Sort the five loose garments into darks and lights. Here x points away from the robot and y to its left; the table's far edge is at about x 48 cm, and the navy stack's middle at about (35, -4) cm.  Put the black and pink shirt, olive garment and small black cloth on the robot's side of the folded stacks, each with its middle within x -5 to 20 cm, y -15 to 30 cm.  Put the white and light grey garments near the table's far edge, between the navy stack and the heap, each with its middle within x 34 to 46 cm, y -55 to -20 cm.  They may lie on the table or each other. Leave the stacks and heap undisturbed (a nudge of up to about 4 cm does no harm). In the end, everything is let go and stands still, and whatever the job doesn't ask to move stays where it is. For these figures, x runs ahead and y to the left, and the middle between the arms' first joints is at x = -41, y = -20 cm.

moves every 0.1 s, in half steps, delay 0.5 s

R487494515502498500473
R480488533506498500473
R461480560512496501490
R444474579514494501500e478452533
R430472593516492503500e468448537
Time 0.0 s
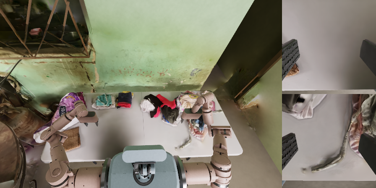C551 R606758380500600501600500504082e636723343 L396761370499600500600501503082e351703325

R427470601518490503500
R421478600520492503500
R417484598518492503500
R417492598518492503500
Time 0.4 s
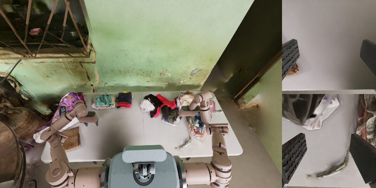C551 R598755389499600507600500507057e632721346 L396761370499600500600501503082e351703325

R417496598518492503500
R423518597518490501500
R427536597520490503500
R444554581518492503500
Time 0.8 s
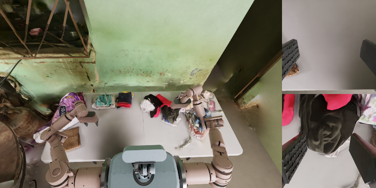C551 R579751413495598521599502515056e620712354 L396761370499600500600501503082e351703325

R459566570516494501500
R478554547510496500500
R491538530506496500500
R501520514
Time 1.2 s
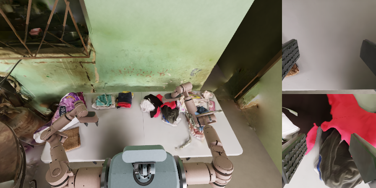C551 R563753432491594533598502522056e609710356 L396761370499600500600501503082e351703325

R506504504
R508498500
R508500500
R506500502
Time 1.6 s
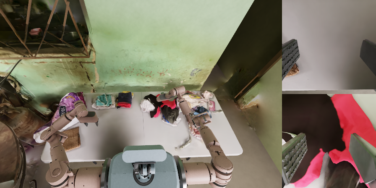C551 R554765445487590543596501527056e602714355 L396761370499600500600501503082e351703325

R504500502
hold
hold
R513508513
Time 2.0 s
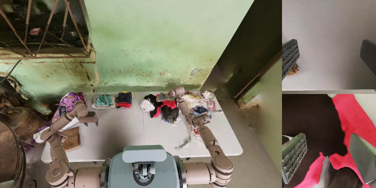C551 R554766445487590543596501527056e602714355 L396761370499600500600501503082e351703325

R527516523
R527534527
R523552527
R509552518
R500548510
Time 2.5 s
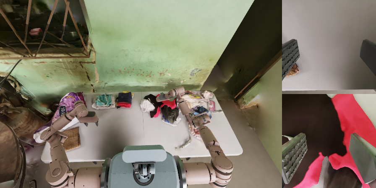C551 R554766446487590543596500528056e602714355 L396761370499600500600501503082e351703325

R496536506
R498526502
R500522504
R500522504
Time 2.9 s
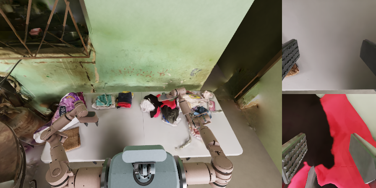C551 R560775452488590543596500527056e602714355 L396761370499600500600501503082e351703325

R498514500
R500504500
hold
hold
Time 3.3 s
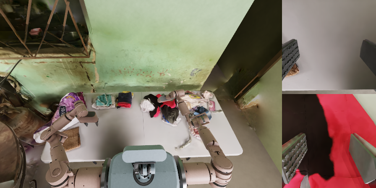C551 R559781454488589543596500527056e600715355 L396761370499600500600501503082e351703325

R500502498498502500460
R500502498498502500460
R500502498500500500468
R500502498500500500475
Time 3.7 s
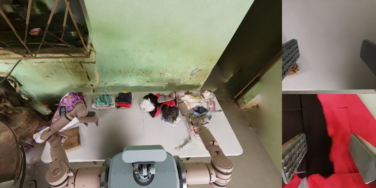C551 R559782454487589544596501527056e599715355 L396761370499600500600501503082e351703325

R502502500500500500476
R502502500500500500476
hold
hold
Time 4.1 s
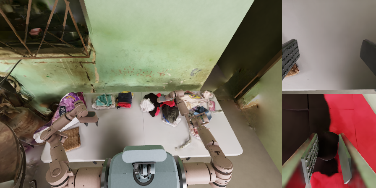C551 R558782454487589543596501527024e599715355 L396761370499600500600501503082e351703325

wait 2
R500484498500498500490
R500466496500496500490
R502432496502492500490
R502402496502490502490
R502382496502490502490
R502372494504488502490
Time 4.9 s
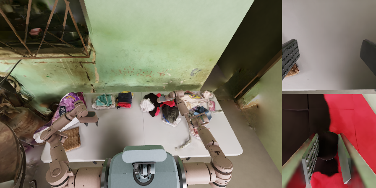C551 R558782454487589543596501527024e599715355 L396761370499600500600501503082e351703325

R500368494506486502490
R500368494504488502490
R487370487504486502490
R473370479504484502490
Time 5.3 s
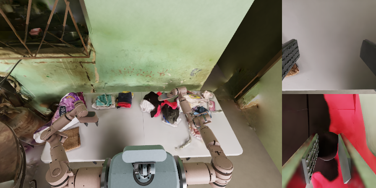C551 R559768452484589542594501533024e602711356 L396761370499600500600501503082e351703325

R452384466506484502490
R434398455506484504490
R415428444504482504490
R401448437504482502490
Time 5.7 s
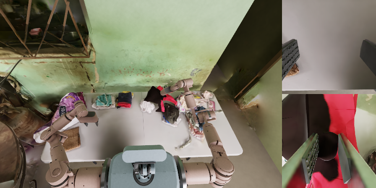C551 R558738449478588542590502544024e605698360 L396761370499600500600501503082e351703325

R393470431504484502490
R389484431504486502490
R387492429504484502490
R387494429504484502490
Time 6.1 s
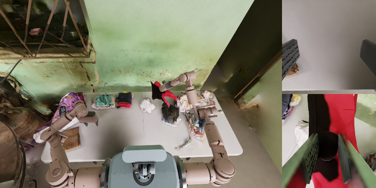C551 R547718441472586542585502553024e602690361 L396761370499600500600501503082e351703325

R389500427502486502490
R391504425502486502490
R393510423504484502490
R394514421504484502490
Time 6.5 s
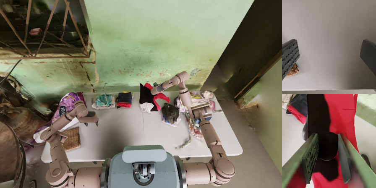C551 R522712425465584541578502563024e591690360 L396761370499600500600501503082e351703325

R394518419504486502490
R396518419504486502490
R398522419502486502490e449502478
R398528419502486502490e453496478
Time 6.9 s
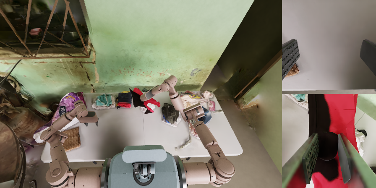C551 R500713409460583538571502570024e579693357 L396761370499600500600501503082e351703325

R409544430504486500490
R419558440502488500490
R444580459500492500490
R465594476e506542490
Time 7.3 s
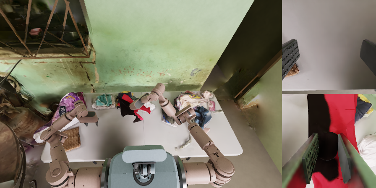C551 R481716394455582536565502576024e568696353 L396761370499600500600501503082e351703325

R482594489e518538497
R492586496
R496568496
R498548498
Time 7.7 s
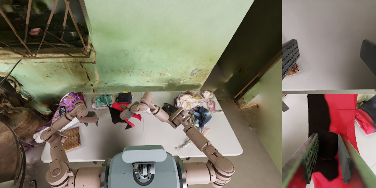C551 R461728379451581533557501582024e561701348 L396761370499600500600501503082e351703325

R500536500e512508503
R500532500e514502507
R502518502
R502506500
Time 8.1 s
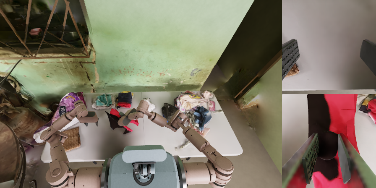C551 R458746378451581533557501582024e562708346 L396761370499600500600501503082e351703325

hold
hold
hold
R500500500500500500532
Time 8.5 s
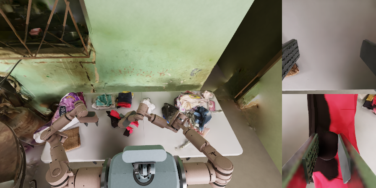C551 R458751378451580533557501582024e564711346 L396761370499600500600501503082e351703325

R500500500500500500532
R500500500500500500517
hold
hold
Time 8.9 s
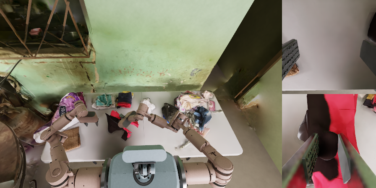C551 R458752378451581533557501582024e564711346 L396761370499600500600501503082e351703325

hold
hold
hold
hold
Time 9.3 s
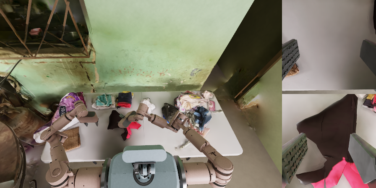C551 R458752378451581533557501582055e564711346 L396761370499600500600501503082e351703325

hold
hold
R512484501500502500500
R522468503500504500500
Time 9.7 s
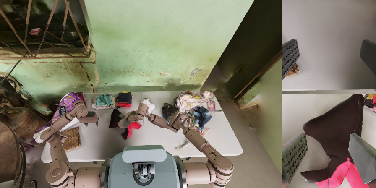C551 R458752378451581533557501582055e564711346 L396761370499600500600501503082e351703325

R556458511500506498500
R583450516498510498500
R609468527498510498500e580484536
R622488536498510496500e598494535
R630504540498510496500
R630510540498510498500
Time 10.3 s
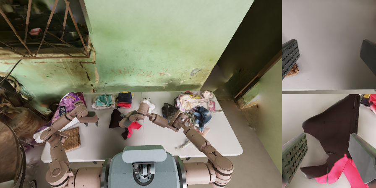C551 R464747378453582533559501581055e569709349 L396761370499600500600501503082e351703325

R632512540498512498500
R630512538496512496500
R630512538496512496500
R630512538498512498500
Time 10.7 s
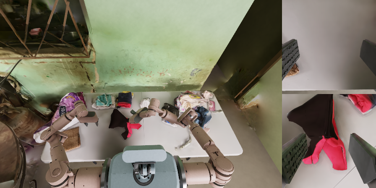C551 R488743384457583535565501576055e586708354 L396761370499600500600501503082e351703325

R632514538498512498500
R632514536496512496500
R633516534496512496500
R631518534498512498500
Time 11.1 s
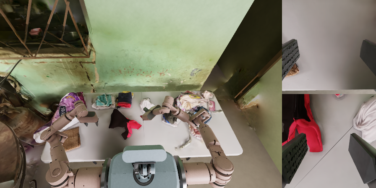C551 R512745391461584536570501572055e605710356 L396761370499600500600501503082e351703325

R631524532498512498500
R633526530496512496500
R623524526496512496500
R609520523498510498500
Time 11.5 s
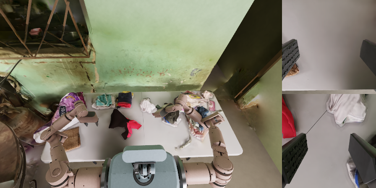C551 R542748399466586537575501566055e629711351 L396761370499600500600501503082e351703325

R579516516498506500500
R552512510498506500500
R524504505
R504500500
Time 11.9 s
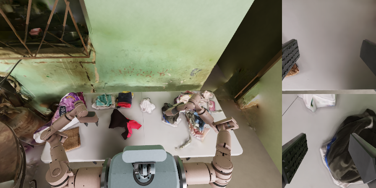C551 R568753405471588538580500560055e646711343 L396761370499600500600501503082e351703325

hold
hold
R502520506
R501542512
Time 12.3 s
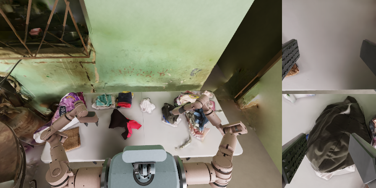C551 R579755408472588538582501557055e654710338 L396761370499600500600501503082e351703325

R501556514
R499562512
R498550508
R498534506
R498526504
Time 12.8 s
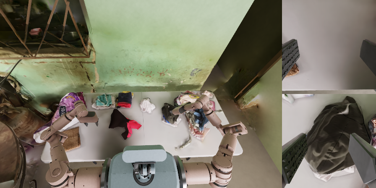C551 R579757409472588539582501557055e654711337 L396761370499600500600501503082e351703325

R498524504
R498514502500500500460
R498504500500500500460
R500502498500500498469
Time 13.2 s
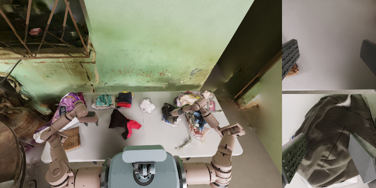C551 R580769412472588539582501557055e653716335 L396761370499600500600501503082e351703325

R502502498500500498480
R502504498500500500491
R502502498498500500491
R500502498498500500491
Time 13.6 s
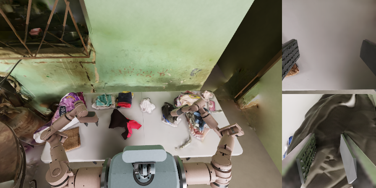C551 R579771413471587540582501557020e653718335 L396761370499600500600501503082e351703325

hold
hold
hold
hold
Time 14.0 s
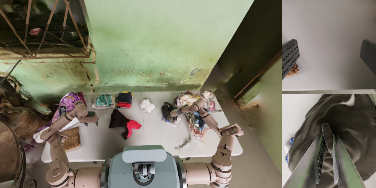C551 R579771413472587540582501557010e652718335 L396761370499600500600501503082e351703325

R498484498500498500491
R496466494502496500491
R492432492502492502491
R488404489502488504491
R477384487504486504491
R465378482506484504491
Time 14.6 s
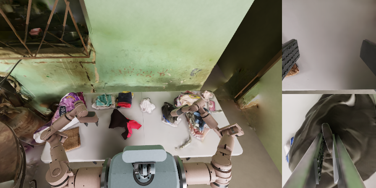C551 R579770412472588539582501557010e653717336 L396761370499600500600501503082e351703325

R441386477506482504491
R423396474506482506491
R401418469506482506491
R389438467504482504491
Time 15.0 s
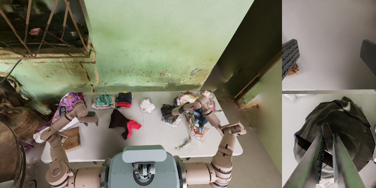C551 R576754409467587536577502564010e652710339 L396761370499600500600501503082e351703325

R378460464504482504491
R372474464504482504491
R372484464504482504491
R371484466504484506491
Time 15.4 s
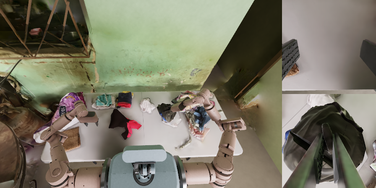C551 R564735404461585535570502572010e647702345 L396761370499600500600501503082e351703325

R369488468504484504491
R369492470504484504491
R367498474504484506491
R367502480504484504491
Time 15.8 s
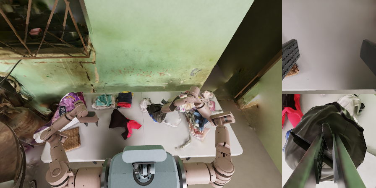C551 R536727395453583531559502581010e629700354 L396761370499600500600501503082e351703325

R367506482502484504491
R365506482502484504491
R367508484504486504491
R367506484504486504491
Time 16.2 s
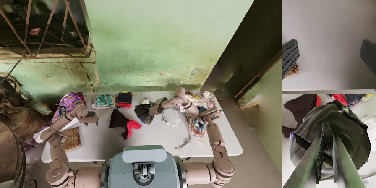C551 R512725390448580529551502586010e612699358 L396761370499600500600501503082e351703325

R369510482502486504491
R367512482502486504491
R377526482502484504491
R387540483502484506491
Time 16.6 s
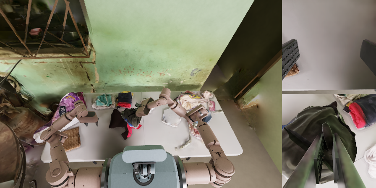C551 R481727387442578524540501592010e588699358 L396761370499600500600501503082e351703325

R425562486500492504491
R456580490
R476580493
R490578496
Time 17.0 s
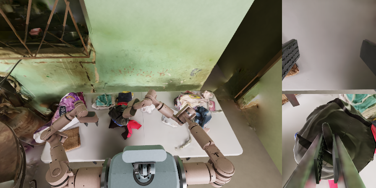C551 R455730385437575519529499596010e570699353 L396761370499600500600501503082e351703325

R494558498
R498544498e504512498
R498534498e506506500
R500532500
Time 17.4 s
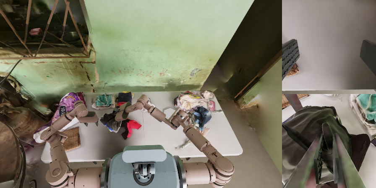C551 R444743384435574517526500597010e561703348 L396761370499600500600501503082e351703325

R500518500
R500504500
hold
hold
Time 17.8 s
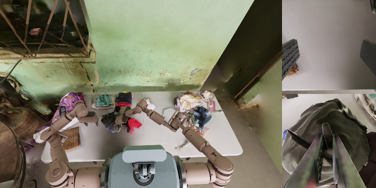C551 R442755383435574517525500597009e561708346 L396761370499600500600501503082e351703325

R500500500500500500540
R500500500500500500540
R500500500500500500526
R500500500500500500507
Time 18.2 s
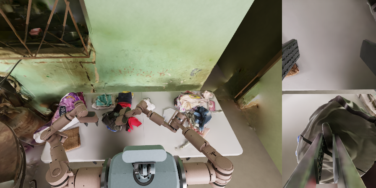C551 R442757383435574517526501597009e561709345 L396761370499600500600501503082e351703325

hold
hold
hold
hold
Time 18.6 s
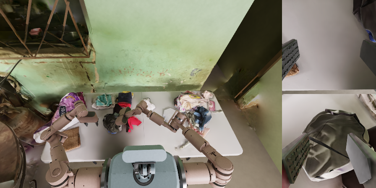C551 R442757383435574517526501597053e561709345 L396761370499600500600501503082e351703325

hold
hold
hold
hold
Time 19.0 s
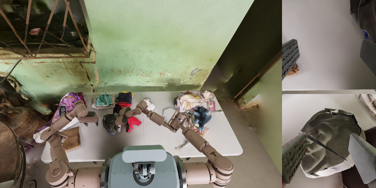C551 R442757383435574517526501597055e562709346 L396761370499600500600501503082e351703325

R512486501500506500500
R524472499498514498500
R554458503498524496500
R578448504498534496500
R604462513498536496500
R619478518498538496500
R627498522496538494500
R627506520496536494500
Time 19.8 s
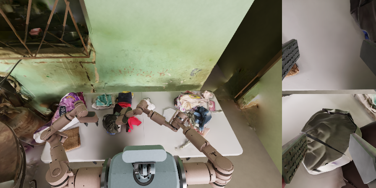C551 R446753383437575521534503594055e565708347 L396761370499600500600501503082e351703325

R629512522496538496500
R627514522496538496500
R627514522496538494500
R627514520494540494500
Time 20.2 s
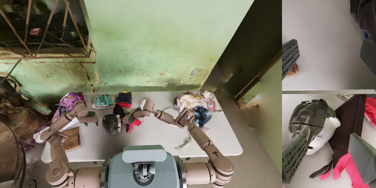C551 R471747385449578536562505578055e579708353 L396761370499600500600501503082e351703325

R625520518494540496500
R623526518496538496500
R623536518494540496500
R621544518494540496500
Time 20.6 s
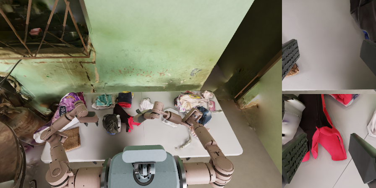C551 R495749389461581545580506559055e591709355 L396761370499600500600501503082e351703325

R619550518494540494500
R615554515494540496500e557514489
R604550513494536496500e555510489
R596544512496530496500
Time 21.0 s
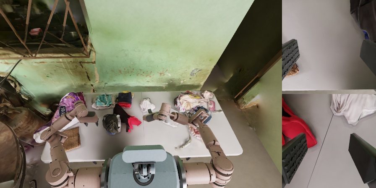C551 R521754393479584550594505533055e603711355 L396761370499600500600501503082e351703325

R568532507496522498500
R546522504496514498500
R522510503500506498500
R508502500
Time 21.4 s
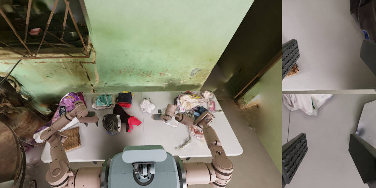C551 R545764396496586550600503503055e614715353 L396761370499600500600501503082e351703325

hold
hold
hold
R504522506
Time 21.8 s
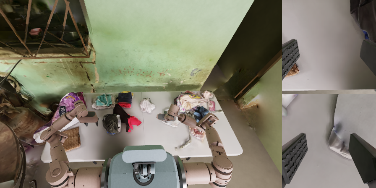C551 R558770398504588548599501489055e620717351 L396761370499600500600501503082e351703325

R509542512
R513556513
R513562515
R510550510
R506536504
R504526504e506498498
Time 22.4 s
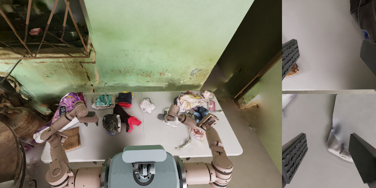C551 R559774399505587549599501488055e621719350 L396761370499600500600501503082e351703325

R502524504e504496500
R502512504500500500460
R500504500500500500460
R500500500500500500470
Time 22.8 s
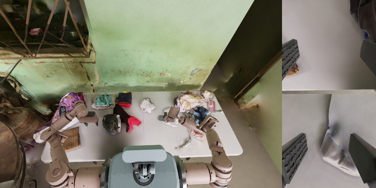C551 R560783402505587549599501488055e624723347 L396761370499600500600501503082e351703325

R500500500500502500481
R500500500500500500490
R500500500500500500491
R500500500500500500491
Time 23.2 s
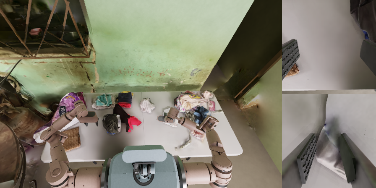C551 R561787403505587549599501488025e624723347 L396761370499600500600501503082e351703325

hold
hold
hold
hold
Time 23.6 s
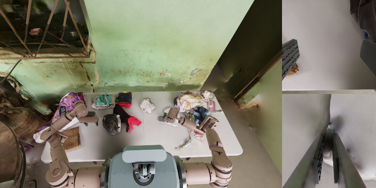C551 R561787403505587549599501488010e624723347 L396761370499600500600501503082e351703325

R488486507500498500491
R475472515502494500491
R464462536504488500491
R459458554504486500491
R463466572506486502491
R468476583506486502491
R478486589504488500491
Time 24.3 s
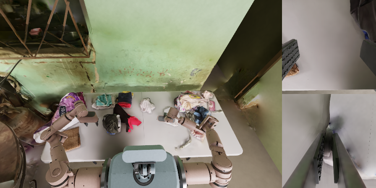C551 R560786403505587548599500489010e623722347 L396761370499600500600501503082e351703325

R482492589504490500491
R482496589504490502491
R484498589504488502491
R484500589504488502491
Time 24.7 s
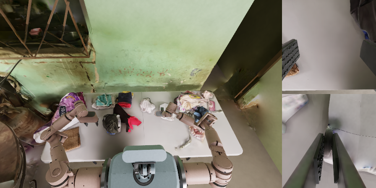C551 R552779418499585552600500502010e618717351 L396761370499600500600501503082e351703325

R484504589504490502491
R485512571502492502491
R489518554502494502491
R490522538
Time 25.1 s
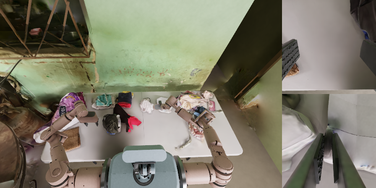C551 R548778437494584554599500511009e612714354 L396761370499600500600501503082e351703325

R493524528
R495524520
R495526516
R498514508
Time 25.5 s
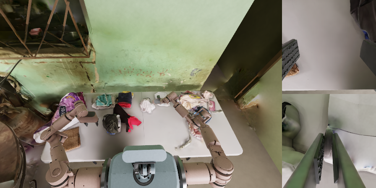C551 R546780452489582556598500518009e604711356 L396761370499600500600501503082e351703325

R498502502
hold
hold
hold
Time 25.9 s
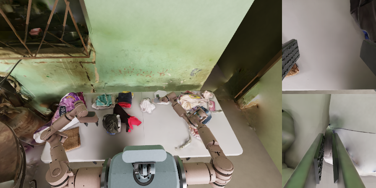C551 R545785458489582556598501519009e598711356 L396761370499600500600501503082e351703325

R498500500500500500532
R500500500500500500532
R500500500500500500513
hold
hold
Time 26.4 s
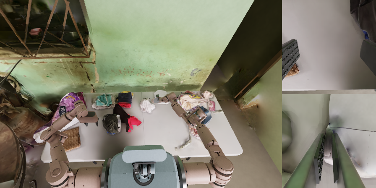C551 R545786459489582556598501518009e596711356 L396761370499600500600501503082e351703325

hold
hold
hold
hold
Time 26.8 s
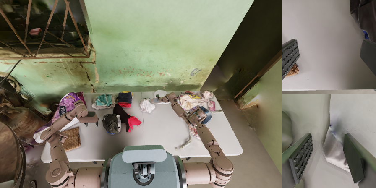C551 R545786459488582556598501519040e597710356 L396761370499600500600501503082e351703325

hold
R500480496500498500500
R498462490500494500500
R499430482500490500540
R501406474500488498540
R490392465500484498516
R478390457500480500500
R447420443500480500500
R419452434500480500500
R407480436500482500500
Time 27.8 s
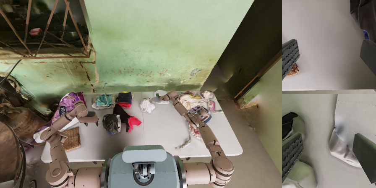C551 R543772455485582555597501525080e602707357 L396761370499600500600501503082e351703325

R411494442500486500500
R432500457500490498500
R453500472500492498500e470512497
R479500487e484512497
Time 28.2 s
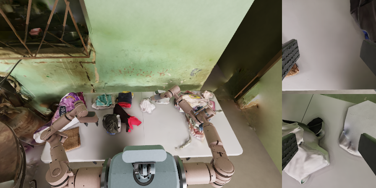C551 R536756445478583552593501537081e607702358 L396761370499600500600501503082e351703325

R494502496
hold
hold
R500518506
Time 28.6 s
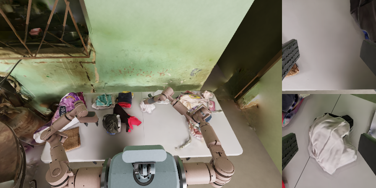C551 R520754434474583550589500546081e601702358 L396761370499600500600501503082e351703325

R499534512
R497548516
R497556518
R497554516
R495550514
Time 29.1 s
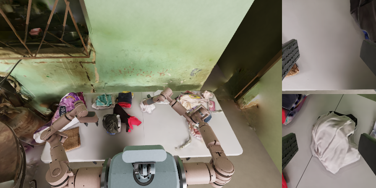C551 R518755433474583549588500547081e599704358 L396761370499600500600501503082e351703325

R496536508
R498526504
R496520504
R496520504
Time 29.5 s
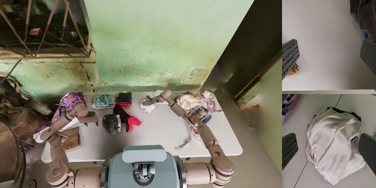C551 R517766438473583550588500547081e596708357 L396761370499600500600501503082e351703325

R498512502500500500460
R500504500500500500460
R500502498500500500460
R500502498498500500460
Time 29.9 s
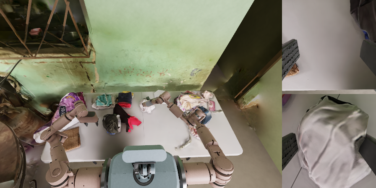C551 R517772439474583550588500547082e595710356 L396761370499600500600501503082e351703325

R500502498498500500460
R500502498500500500460
hold
hold
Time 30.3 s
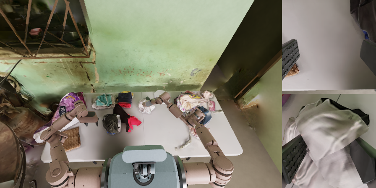C551 R516772440473582550588500547054e594711355 L396761370499600500600501503082e351703325

hold
hold
R502482498500502502490
R504462498502506502490
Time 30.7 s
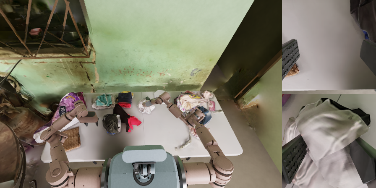C551 R516773440473582550588500547053e594711355 L396761370499600500600501503082e351703325

R510434498504508500490
R512406503506508500490
R527402517508510502490
R543410530510512502490
R572438553510514502490
R593464572510514504490
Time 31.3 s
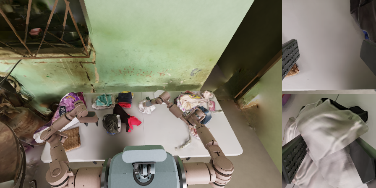C551 R517767438475582551590501544053e596708356 L396761370499600500600501503082e351703325

R604488583508516504490
R606500585506516502490
R602506583506514502490
R602508583508512502490e518508497
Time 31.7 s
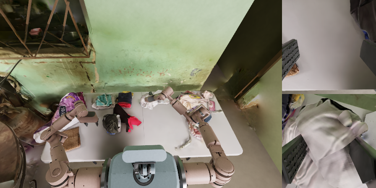C551 R526749444478579558593500536052e601702358 L396761370499600500600501503082e351703325

R585528570506512502490e506516496
R567548557504512504490
R534564534502506502490
R509576512
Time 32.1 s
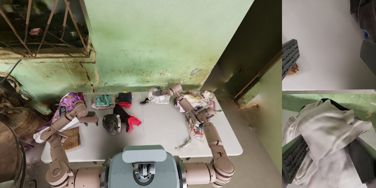C551 R547749462483575564597500526052e608701358 L396761370499600500600501503082e351703325

R498564502
R496546500
R498532500
R498526502
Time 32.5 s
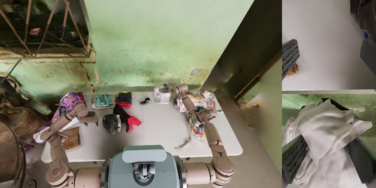C551 R562755474487572568598500519052e609703358 L396761370499600500600501503082e351703325

R498514500
R498504500
hold
hold
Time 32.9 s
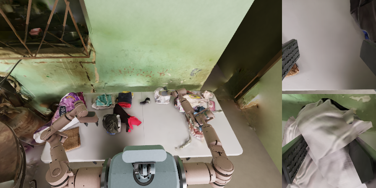C551 R563768475487573567598501519052e607708357 L396761370499600500600501503082e351703325

hold
R500500500502498500531
R500500500502500500531
R500502498500500500517
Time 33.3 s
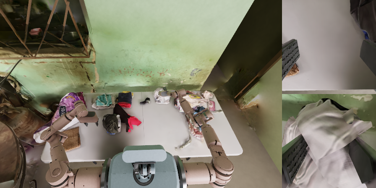C551 R562769476486572568598502519052e606709357 L396761370499600500600501503082e351703325

hold
hold
hold
hold
hold
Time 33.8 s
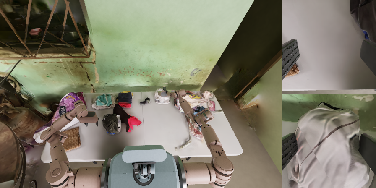C551 R561769476486572568598501519082e606709356 L396761370499600500600501503082e351703325

hold
hold
hold
R501484488
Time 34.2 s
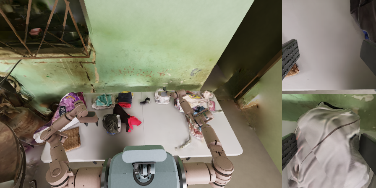C551 R562769476486572568598501519082e607709356 L396761370499600500600501503082e351703325

R503470476
R510446458
R515428443
R499434440498504502500
R481444441496508508500
R440482455489518522500
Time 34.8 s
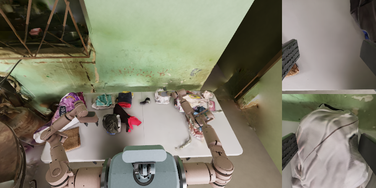C551 R561767474485572568598502519082e609709356 L396761370499600500600501503082e351703325

R407516470484528535500
R385534473482530539500
R381542472480530539500
R387538475482526535500
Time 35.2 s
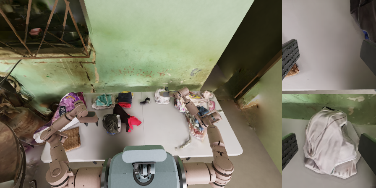C551 R562755462486573567599505516082e618709355 L396761370499600500600501503082e351703325

R397534477485524531500
R425524484489518524500e440520489
R449516488493510516500e458516490
R474510493496506508500
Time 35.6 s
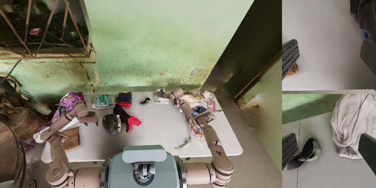C551 R540759454480577561594534489082e606712355 L396761370499600500600501503082e351703325

R492504498
hold
hold
hold
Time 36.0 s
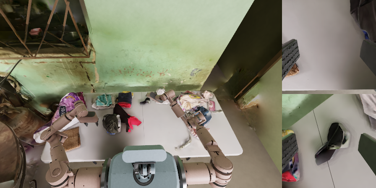C551 R525763451474577558584547474082e594715354 L396761370499600500600501503082e351703325

R502518510
R501538522
R501552528
R501560528
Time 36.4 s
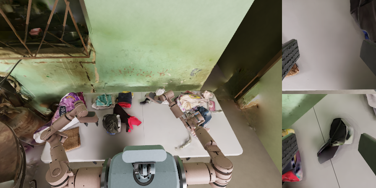C551 R523765450474578557583549472082e592716353 L396761370499600500600501503082e351703325

R499546518
R496530510
R496524508
R496522508
R498512504500500500460
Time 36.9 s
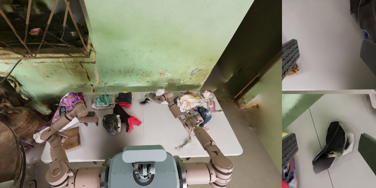C551 R524774456474578557583549472082e589716353 L396761370499600500600501503082e351703325

R498502500500500500460
R500500500500500500460
R500500500500500500460
R500500500500500500472
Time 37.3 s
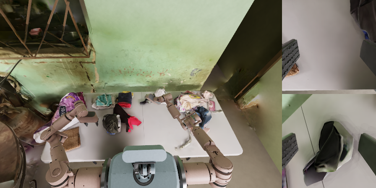C551 R523781458474578557583549471082e585716353 L396761370499600500600501503082e351703325

R500500500500500500490
R500502500500500500491
R500500500500500500491
R500500500500500500491
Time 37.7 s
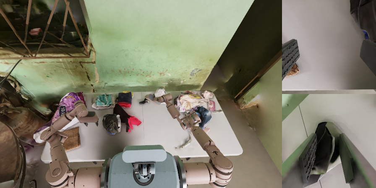C551 R524781458474578557583548471011e585715353 L396761370499600500600501503082e351703325

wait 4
R498480496500498500491
R498462494500496500491
R495428488502492500491
R497402484502490498491
R489386473502488498491
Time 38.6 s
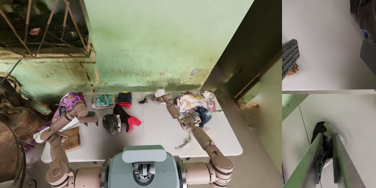C551 R524781458474578557583549471010e585715353 L396761370499600500600501503082e351703325

R482378465500486498491
R466390448500484498491
R451400436502484498491
R434426423502484498491
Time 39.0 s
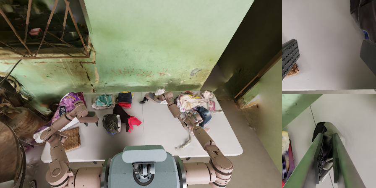C551 R522770456471578556584549475010e588714354 L396761370499600500600501503082e351703325

R424448412502484498491
R416468406502484498491
R412482404502486498491
R411486402500486498491e447508485
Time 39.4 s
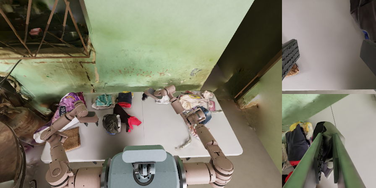C551 R516744445466578552587547485010e590707356 L396761370499600500600501503082e351703325

R411488402500484498491
R411488402500486498491
R411490400502488498491
R412504404502486498491
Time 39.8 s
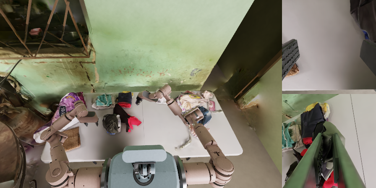C551 R501736428462578550588547494010e585705356 L396761370499600500600501503082e351703325

R412518406500484498491
R433544429500490500491e471512481
R454566452e489522485
R475582475
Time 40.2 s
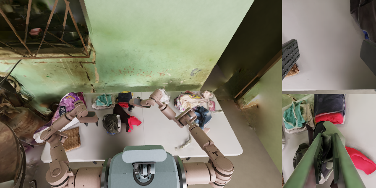C551 R483734407459579546589545502010e574706353 L396761370499600500600501503082e351703325

R485590485
R492574490
R496556494
R498544498
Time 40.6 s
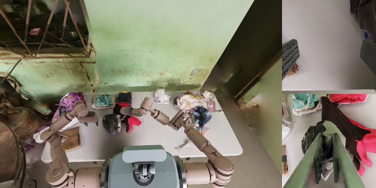C551 R466742390456578544589545510010e565709347 L396761370499600500600501503082e351703325

R500536498e510506500
R500518498e508498504
R502504502
hold
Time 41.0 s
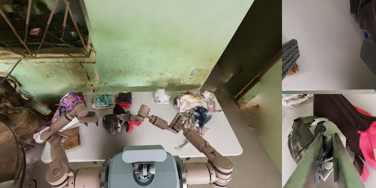C551 R463757387455578543589545511010e566716345 L396761370499600500600501503082e351703325

hold
hold
R500500500500498500540
R500500500500498500540
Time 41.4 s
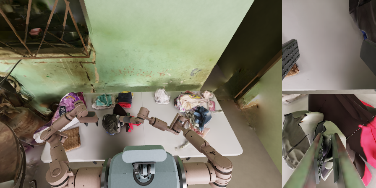C551 R463762386456579543589544511009e567718344 L396761370499600500600501503082e351703325

R500500500500500500526
R500500500500500500507
hold
hold
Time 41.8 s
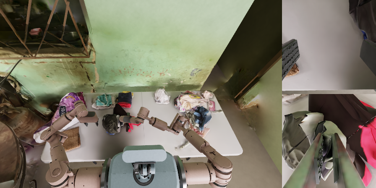C551 R463762386456579543589544511019e567718344 L396761370499600500600501503082e351703325

hold
hold
hold
hold
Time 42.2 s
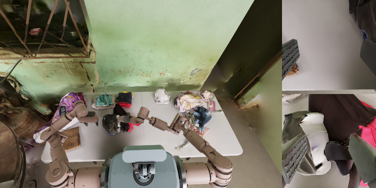C551 R463762387456579543589544511055e567718344 L396761370499600500600501503082e351703325

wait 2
R504478496
R508458490
R535432486
R559414483
R591424488
R617440491
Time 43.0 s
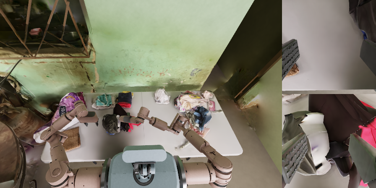C551 R464761386456579543589544511055e568717345 L396761370499600500600501503082e351703325

R622458498e599486533
R616468499e597486525
R586478500
R558486503
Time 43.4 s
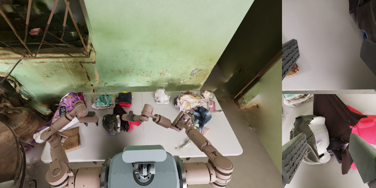C551 R473747383455579542589544511055e573713349 L396761370499600500600501503082e351703325

R528494501
R508498500
hold
hold
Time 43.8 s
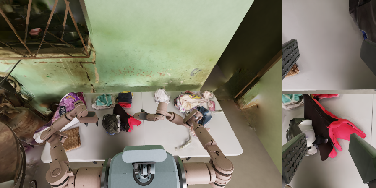C551 R496739381456579543589544511055e590711355 L396761370499600500600501503082e351703325

hold
hold
hold
hold
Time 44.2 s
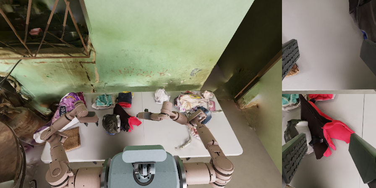C551 R501737381456579543589544511055e596710356 L396761370499600500600501503082e351703325

hold
hold
hold
hold
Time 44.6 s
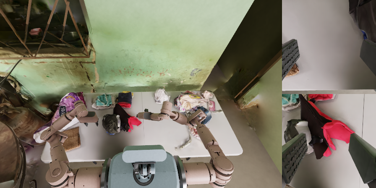C551 R501737381456579543589544511055e596710356 L396761370499600500600501503082e351703325

hold
hold
hold
hold
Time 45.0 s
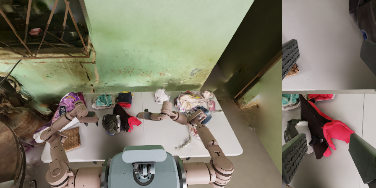C551 R501737381456579543589544511055e596710356 L396761370499600500600501503082e351703325

done
